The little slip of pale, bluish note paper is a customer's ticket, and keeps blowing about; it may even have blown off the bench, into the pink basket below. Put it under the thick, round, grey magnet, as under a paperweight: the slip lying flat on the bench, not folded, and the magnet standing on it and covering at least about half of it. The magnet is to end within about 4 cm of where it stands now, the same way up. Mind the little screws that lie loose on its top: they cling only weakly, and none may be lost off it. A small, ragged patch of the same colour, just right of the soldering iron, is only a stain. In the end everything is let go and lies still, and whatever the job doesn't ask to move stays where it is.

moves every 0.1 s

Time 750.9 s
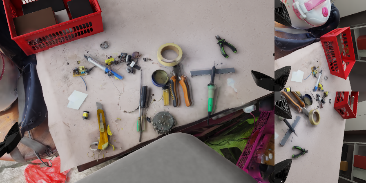C570 R592661335452557567580498560092e582657229 L404663289501558581600503496093e439654176

L504503506500502499500e498501503
L515513522499506498500e493503513
L530525540498512497500e485505525
L544535553496517497500e480505535
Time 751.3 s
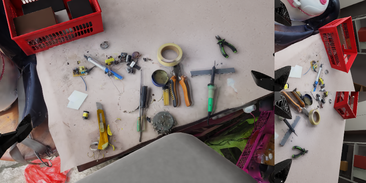C570 R592661335452557567580498560092e582657229 L412670300512560579599500485093e435655183

L553544556493519498500e476503542
L555548551492520501500e475500544
L551550540491520503500e476497541
L539548527490517505500e479494537
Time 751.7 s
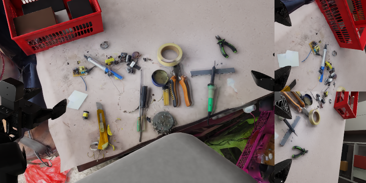C570 R592661335452557567580498560092e582657229 L432689319531569566591498459093e426655198

L525540517491512506500e483494529
L513525509495507505500e490495518
L505510503498504502500e496498507
L501502501
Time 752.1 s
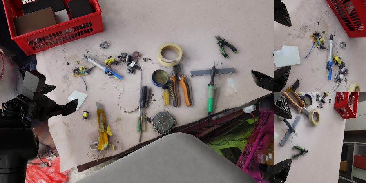C570 R592661335452557567580498560092e582657229 L438698322533574558587500451093e423654205

hold
hold
hold
hold
L500503500500500501460
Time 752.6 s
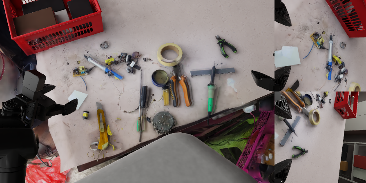C570 R592661335452557567580498560092e582657229 L437698322533574558587500451090e423654205

L500505500500500501460
L500505499500500500460
L500506499500499500462
L500507499500499500477
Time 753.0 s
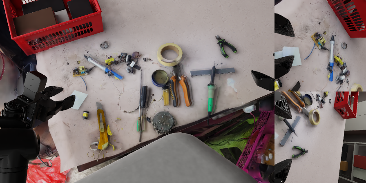C570 R592661335452557567580498560092e582657229 L437700322532574558587501451043e423654205

L501506499500500500487
L501506500500500500495
L501506500
L501505499
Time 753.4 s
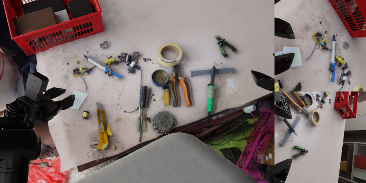C570 R592661335452557567580498560092e582657229 L437702322532575558587501451034e424654204

L501505499
L501505500
L501506499
L501506499
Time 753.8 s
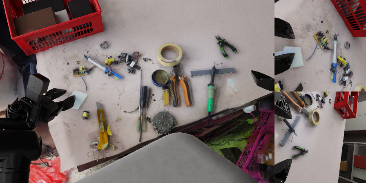C570 R592661335452557567580498560092e582657229 L437704322532574558587501451034e424654204

L501506500
L500507500
L500500500500500500500
L500500500
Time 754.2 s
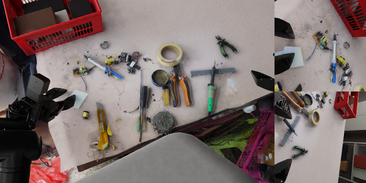C570 R592661335452557567580498560092e582657229 L438704323532574559587502450034e424655204

hold
hold
L500501500500500500466
L500501500500500500466
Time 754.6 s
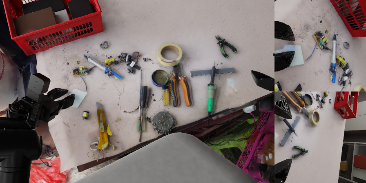C570 R592661335452557567580498560092e582657229 L438704323532574559587502450017e424654204

L500501499500500500476
L500502499500500500492
L500501499500500500492
L500501499500500500492
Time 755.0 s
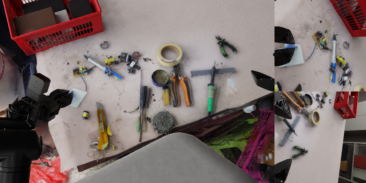C570 R592661335452557567580498560092e582657229 L438704323532574559587502450009e424654204

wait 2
L500495499
L500490499
L504474502501501500492
L509460506502503499492
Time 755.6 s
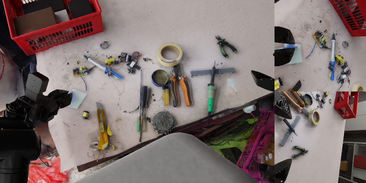C570 R592661335452557567580498560092e582657229 L439699322533574558587500450009e423654205

L517447510505505499492
L522443510505506499492
L526447510505507498492
L526452512506507498492
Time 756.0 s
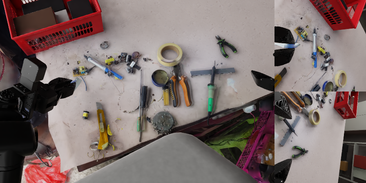C570 R592661335452557567580498560092e582657229 L447679325540570559582500443009e420652212

L521465508505506499492
L516473506504505499492
L508486503
L502492503
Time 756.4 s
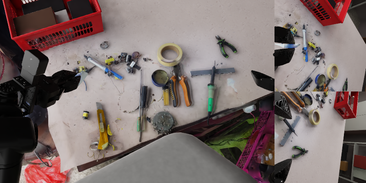C570 R592661335452557567580498560092e582657229 L452671326544568559580501440009e419650216

L501496502
L501496501
L501497501
L501497501
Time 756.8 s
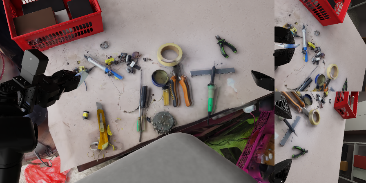C570 R592661335452557567580498560092e582657229 L452671326544568559580501439009e419650216

L501497501
L501498501
hold
hold
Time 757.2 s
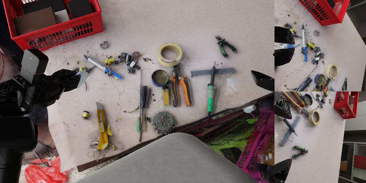C570 R592661335452557567580498560092e582657229 L453670327544568559579502439009e419650216

hold
hold
hold
hold
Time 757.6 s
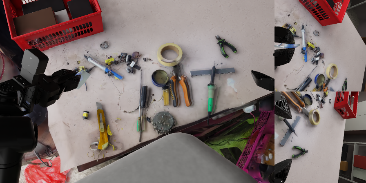C570 R592661335452557567580498560092e582657229 L453670327544567559579502439009e419650216

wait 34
R500500501e500500500
R498500503e500500499
R496500505501501499500e500500498
R493501508502501499500e500500496
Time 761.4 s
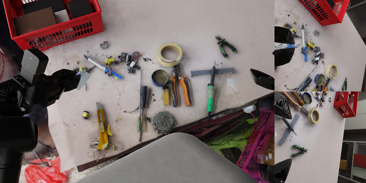C570 R592661337453556568581497559092e582657229 L453670327544567559579502439009e419650216

R490501509503500499500e500500495
R488502510503500499500e500500495
R485502512503501499500e501500494
R482502513504501499500e501500493
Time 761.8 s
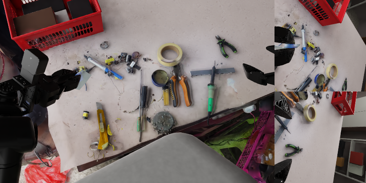C570 R587661342455553572582492557092e582656227 L453670327544567559579502439009e419650216

R480502513504501499500e501499492
R478504512503502500500e502499492
R475504512503502500500e502499491
R473505510503502500500e501499490
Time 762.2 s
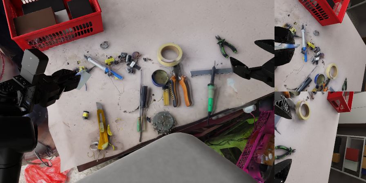C570 R579662348459549577584489553092e583656223 L453670327544567559579502439009e419650216

R471506508503502501500e501499489
R469508506502502501500e502499489
R468510504502503501500e502498489
R466511501501503502500e501498488
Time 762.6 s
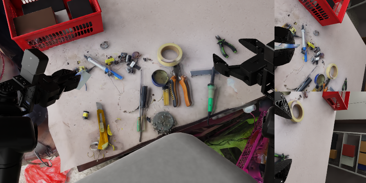C570 R567665352462545581588489547092e583656219 L453670327544567559579502439009e419650216

R466513497500504503500e501498488
R466513494499504503500e502498487
R465516489498504502500e502497487
R466517486497504502500e502497487
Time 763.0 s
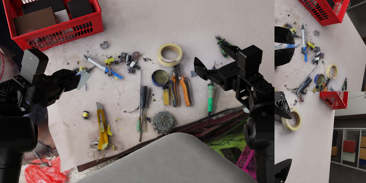C570 R555671350468545583592492540092e584655214 L453670327544567559579502439009e419650216

R466519481496504503500e501497487
R468519479496505502500e501497486
R468520475494505502500e502496487
R469520471493504502500e502496488
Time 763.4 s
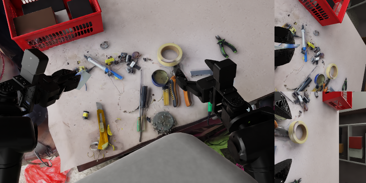C570 R543678341474550583595498531092e584653209 L453670327544567559579502439009e419650216

R472519469494504501500e502496487
R474520467493504500500e501495486
R475519464492503500500e501496488
R477516464493503500500e502495488
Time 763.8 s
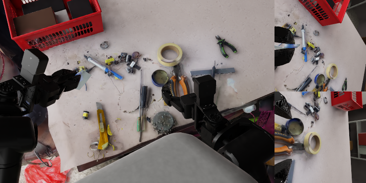C570 R533686328480558579597501524092e584652204 L453670327544567559579502439009e419650216

R480515463493503500500e502495488
R482514462492503500500e501495489
R485512463492502499500e501496490
R486510465493501498500e501496491
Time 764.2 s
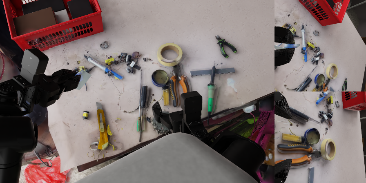C570 R527692314485566573598501519092e585650200 L453670327544567559579502439009e419650216

R488509468494502498500e501496492
R489507470494501499500e501496492
R491505473495500499500e501496493
R494504478496501499500e501497494
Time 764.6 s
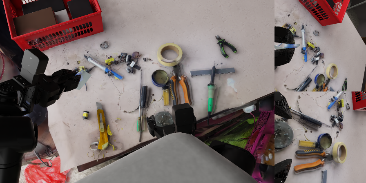C570 R524695302488572568599500517092e585649197 L453670327544567559579502439009e419650216

R495503481496501499500e501498496
R496501487e501498497
R497500493e501499498
R499501496e500499499
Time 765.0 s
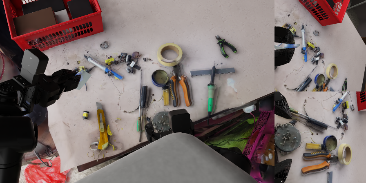C570 R523695298489574566599500516092e585648196 L453670327544567559579502439009e419650216

hold
hold
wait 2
R500505502
R500510504
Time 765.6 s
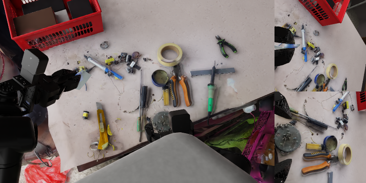C570 R523696298489574567599501516092e586648196 L453670327544567559579502439009e419650216

R500515504499499499500
R500515504e511503515
R500512503e513502515
R501512502
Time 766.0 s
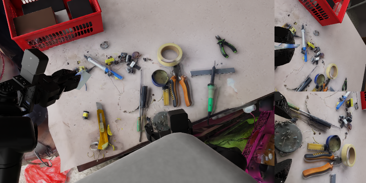C570 R523702300489574566599500517092e589648199 L453670327544567559579502439009e419650216

R499512501
R500508500499500500467
R500503500499500500467
R500500501500500500473e503501505
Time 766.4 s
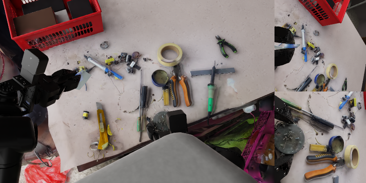C570 R522704299488575565599500517074e590648200 L453670327544567559579502439009e419650216

R501500502500501500486e503500504
R500500502500500500485
R500499502501500500485
hold
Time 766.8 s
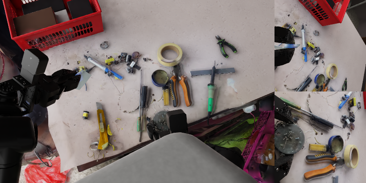C570 R523704300488575566599500517075e591648201 L453670327544567559579502439009e419650216

hold
R500491500
R500481500
R506472506501498501490
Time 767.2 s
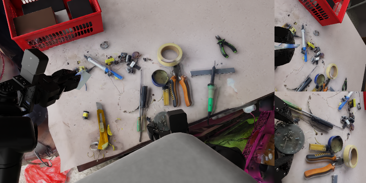C570 R523701298488576564598500518075e591648201 L453670327544567559579502439009e419650216

R513470510501496501490
R518479513502496500490e520495513
R516488513503497500490e524493513
R515495510502496500490
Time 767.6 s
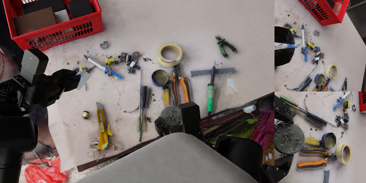C570 R529695301483575564597500525075e598646205 L453670327544567559579502439009e419650216

R513495508501496500490
R513496507501497500490
R512496507501496500490
R513496507501496500490
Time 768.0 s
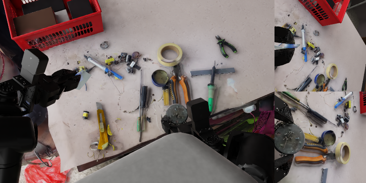C570 R533695303479575562595501531075e605643207 L453670327544567559579502439009e419650216

R515495509501496500490
R515496508501496500490
R513496507501497500490
R512497507501497500490
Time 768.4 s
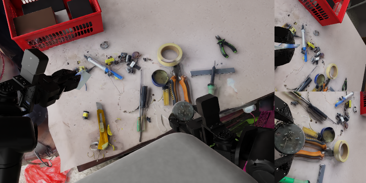C570 R538694305475575561593501537075e611638208 L453670327544567559579502439009e419650216

R513498508501496500490
R516498508501496499490
R516498508501496499490
R513497507501497500490
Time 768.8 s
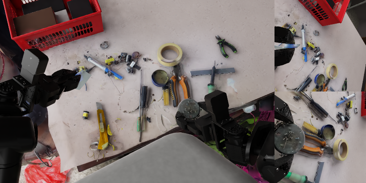C570 R543694307471575559590501543075e617633210 L453670327544567559579502439009e419650216

R512498507501498500490
R511498506501497500490
R511498506501497500490e513486505
R510498506
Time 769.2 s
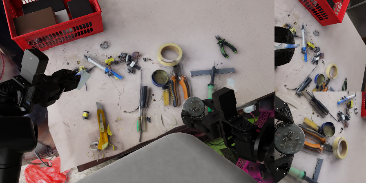C570 R547694309469575558589501546075e621629211 L453670327544567559579502439009e419650216

R509498505501498499490
R507497505
R507497506501498500490
R506497505
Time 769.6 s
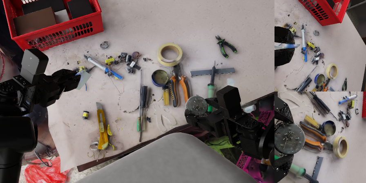C570 R550694310467575557587501549075e623626212 L453670327544567559579502439009e419650216

R506498505501499500490
R505498505
R505498505501498500490
R505497505
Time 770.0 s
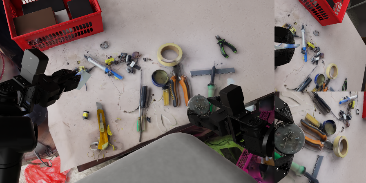C570 R551694310466575556586501551075e625624212 L453670327544567559579502439009e419650216

R506497505
R505497505501499500490
R504497505
R505497505501498500490
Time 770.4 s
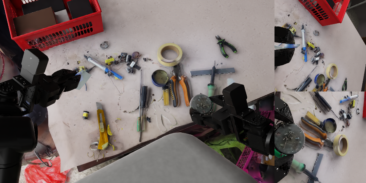C570 R553694311465575556585501552075e626623212 L453670327544567559579502439009e419650216

R504497504
R506497505
R504497505502499500490
R503497505
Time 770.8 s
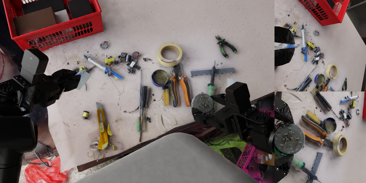C570 R555694312464575556584501554075e627621212 L453670327544567559579502439009e419650216

R502498503
R500498503
R500497503
R500497503
R500497503
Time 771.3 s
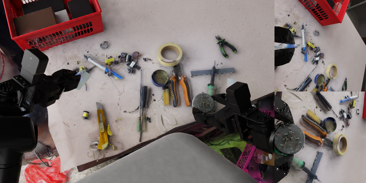C570 R555693312464575556584501554075e627621212 L453670327544567559579502439009e419650216

R500498502
hold
hold
L503500500e500500502
L513500502500502500492e500499505
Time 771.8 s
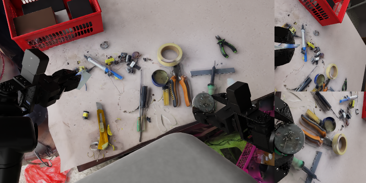C570 R555693312464574556584500554075e627621212 L454670327544567559579502439009e419650217

L527499505501504499492e501498509
L540499506502506499492e501498512
L550500504501508499492e502497515
L560500501501510499492e502496518
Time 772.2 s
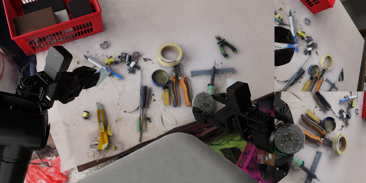C570 R555693312464574556584500554075e627621212 L471670329551565556573502432009e419649222

L565501496501510499492e502495519
L568503490501511499492e502494519
L567505484500511500492e502493520
L564507477499511501492e502492521
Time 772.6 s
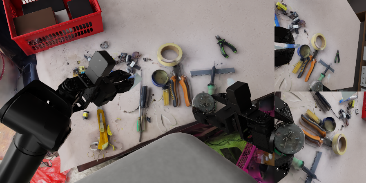C570 R555693312464574556584500554075e627621212 L499671324559564548563501422009e420646230

L560509472498511502492e502491521
L553512468498510503492e502490520
L544514465497508504492e502491518
L535516464497508505492e502491517
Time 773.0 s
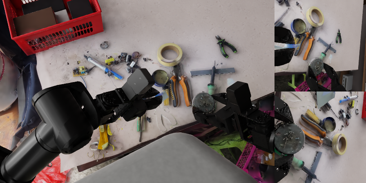C570 R555693312464574556584500554075e627621212 L520676310562568538552500415009e421643238

L526516467497507505492e501491515
L519515470497505505492e500492512
L512513475498504505492e500493510
L507510481499504504492e500495507
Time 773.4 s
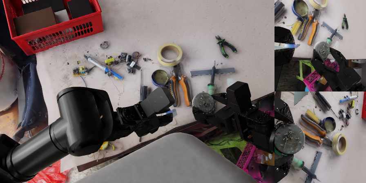C570 R555693312464574556584500554075e627621212 L527681298560573531546500411009e422640243

L503506489499502502492e500497504
L501503496e500499502
hold
hold
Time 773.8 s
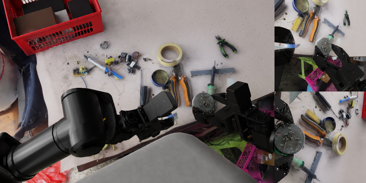C570 R555693312464574556584500554075e627621212 L527682296560574530545500411009e421639243

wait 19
L500507501
L499515501
L497520501
L496520503
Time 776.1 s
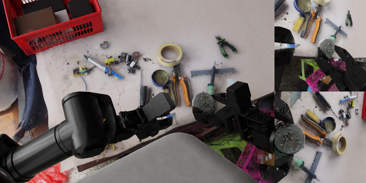C570 R555693312464574556584500554075e627621212 L527688298560574530545500411009e420639242

L495518505
L495515506
L495514507
L495513508
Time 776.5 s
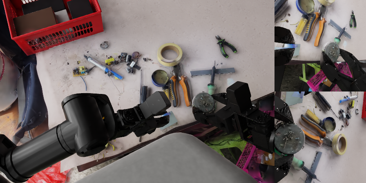C570 R555693312464574556584500554075e627621212 L525694301560574530545500411009e418638242

L495514507
L496514507
L496514505
L496514505
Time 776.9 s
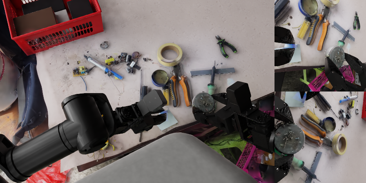C570 R555693312464574556584500554075e627621212 L524699304560574530545500411009e418638242

L497514504
L497514504
L498508501500500501515
L499503500500500501515
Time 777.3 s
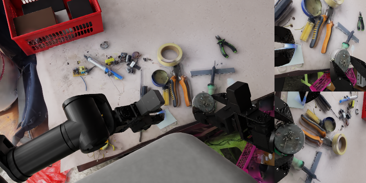C570 R555693312464574556584500554075e627621212 L522703305559575530545500411014e418638242

L501499499500500500513
L502499499500500500506
hold
L502499499
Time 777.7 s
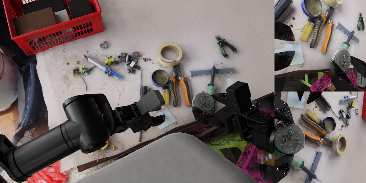C570 R555693312464574556584500554075e627621212 L523703305559575530545501411023e418638242

hold
hold
L500492500
L499484500
L495474501
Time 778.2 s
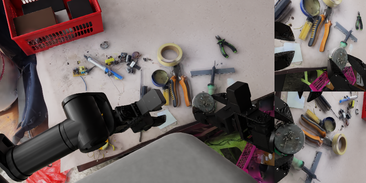C570 R555693312464574556584500554075e627621212 L523699304559575530545500411023e417637242

L490471501501499499500
L478467501503498497500
L468466499503496496500
L461467497503495496500
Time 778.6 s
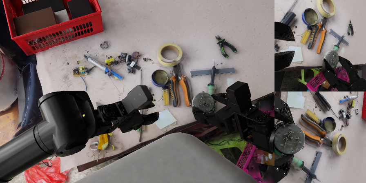C570 R555693312464574556584500554075e627621212 L514686303562571533548500412023e408634238

L461466496503496496500
L462468496503496496500
L464470496504496496500
L472478496503496497500
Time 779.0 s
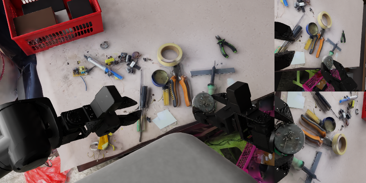C570 R555693312464574556584500554075e627621212 L500673301564566540553500415023e395627227

L479485498501497498500
L490493499e490490494
L495498501
hold
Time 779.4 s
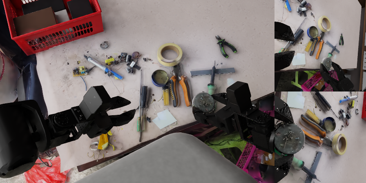C570 R555693312464574556584500554075e627621212 L496670300564564541554500416023e391624224

hold
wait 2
R494500498500501500490
R488501496500502500490
R483500494499502501490
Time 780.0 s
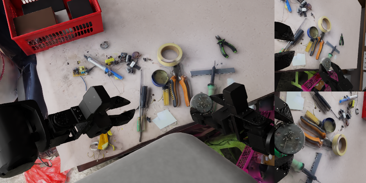C570 R553693311465575557585500552075e626623213 L496670301564565541554500416023e391623224

R488500496
R488499498500502500490
R487501497500503500490
R482500495500503501490
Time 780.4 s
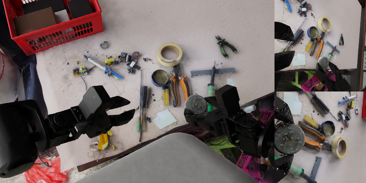C570 R548694310468575558587499549075e623627213 L496670301564565541554500416023e391623224

R484500495500503501490
R485499495
R486500495500502501490
R485501495500503500490
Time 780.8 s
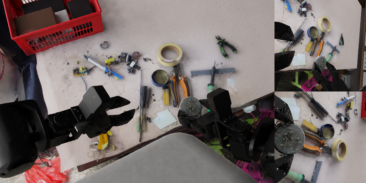C570 R543694309470575559589500545075e619631213 L496670301564565541554500416023e391623224

R482500495500503500490
R482500495500502501490
R485499495500502501490
R486500495500502501490
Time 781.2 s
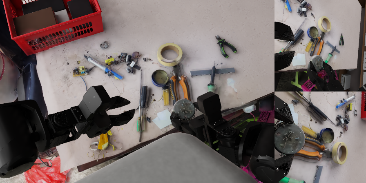C570 R538694307473575561591499542075e614636212 L496670301564565541554500416023e391623224

R484500496500502501490
R483500495500503500490
R483499495500503501490
R484499495
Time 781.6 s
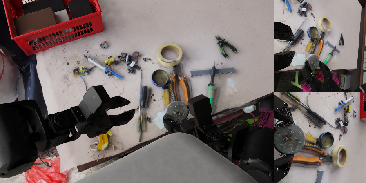C570 R532694305475575562593500538075e609641211 L496670301564565541554500416023e391623224

R486501496500502500490
R486501496500503500490
R483502494499502501490
R487503495499502500490
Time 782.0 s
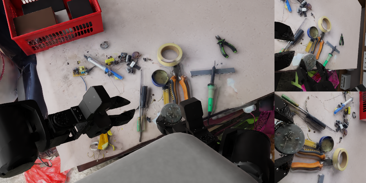C570 R527695303477575562594500534075e604645211 L496670301564565541554500416023e391623224

R488502496500502500490
R490502497
R493505497
R496507499
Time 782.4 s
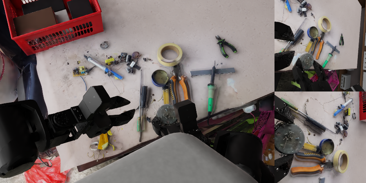C570 R525696303478574563594500533075e601646210 L496670301564565541554500416023e391623224

R497508498
R497508498
R498507498499501500490
R498507498
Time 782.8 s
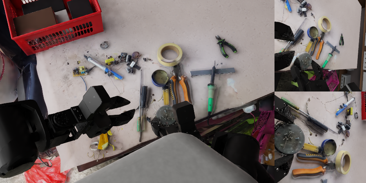C570 R524699303479575563595500532075e601646210 L496670301564565541554500416023e391623224

R497506499e502499502
R497506498e503499502
R498505498
R498505499
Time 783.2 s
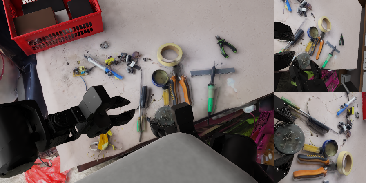C570 R524700302479575563595500532075e601646210 L496670301564565541554500416023e391623224

R498505499
R498505499
R498505499
R499505499
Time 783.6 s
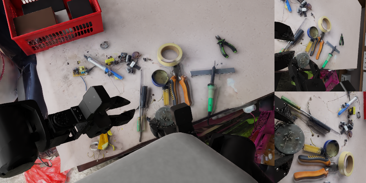C570 R523702302479575563595500532075e601646210 L496670301564565541554500416023e391623224

R499505499
R499506499
R499505498
R499503498
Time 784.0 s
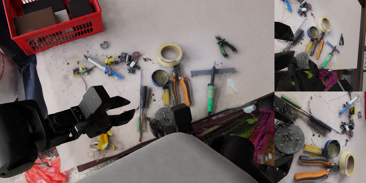C570 R523703303479575563595500532075e601646210 L496670301564565541554500416023e391623224

R499502499
R499502498
R499502499
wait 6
R500502499
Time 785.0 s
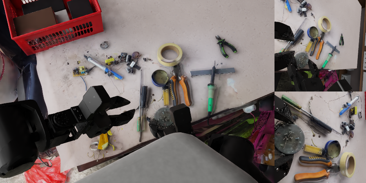C570 R523704302479575563595500532075e601646211 L496670301564565541554500416023e391623224

R500502499500500500518
R501502499500500500518
R501501498500500500516
R501501498500500500507
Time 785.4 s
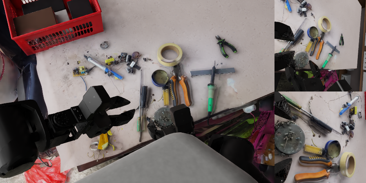C570 R523704302479575563595500532091e601646210 L496670301564565541554500416023e391623224

hold
hold
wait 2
R500491500
R500483500
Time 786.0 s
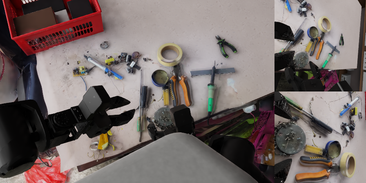C570 R523702301479575563595500532092e602646210 L496670301564565541554500416023e391623224

R504467501
R509456500
R517454498
R523458496
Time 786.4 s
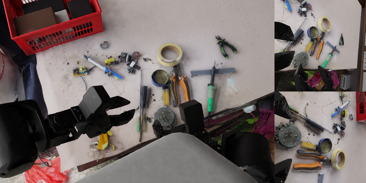C570 R527687299478575562594501533092e602645209 L496670301564565541554500416023e391623224

R520469496
R515477499
R508489500
R504496502e504498503
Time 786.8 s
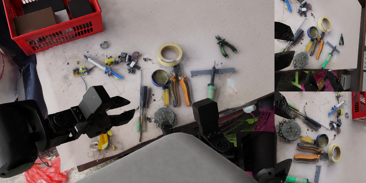C570 R532679298478574563595500532092e604643207 L496670301564565541554500416023e391623224

hold
hold
hold
hold
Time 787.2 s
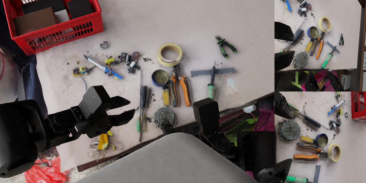C570 R532679298478574563595500532092e605643207 L496670301564565541554500416023e391623224

hold
hold
hold
hold
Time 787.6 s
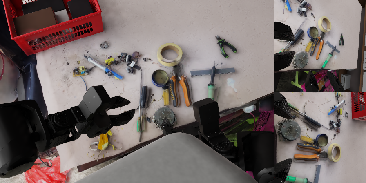C570 R532679298478574563595500532092e605643207 L496670301564565541554500416023e391623224

hold
hold
hold
hold
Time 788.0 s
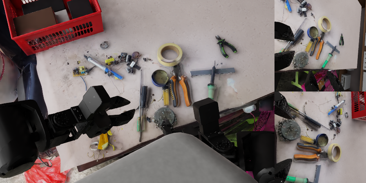C570 R532679298478574563595500532092e605643207 L496670301564565541554500416023e391623224

hold
hold
hold
hold
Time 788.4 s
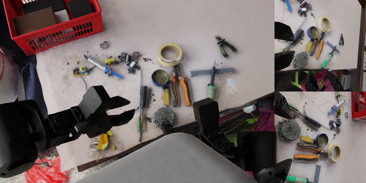C570 R532679298478574563595500532092e605643207 L496670301564565541554500416023e391623224

done
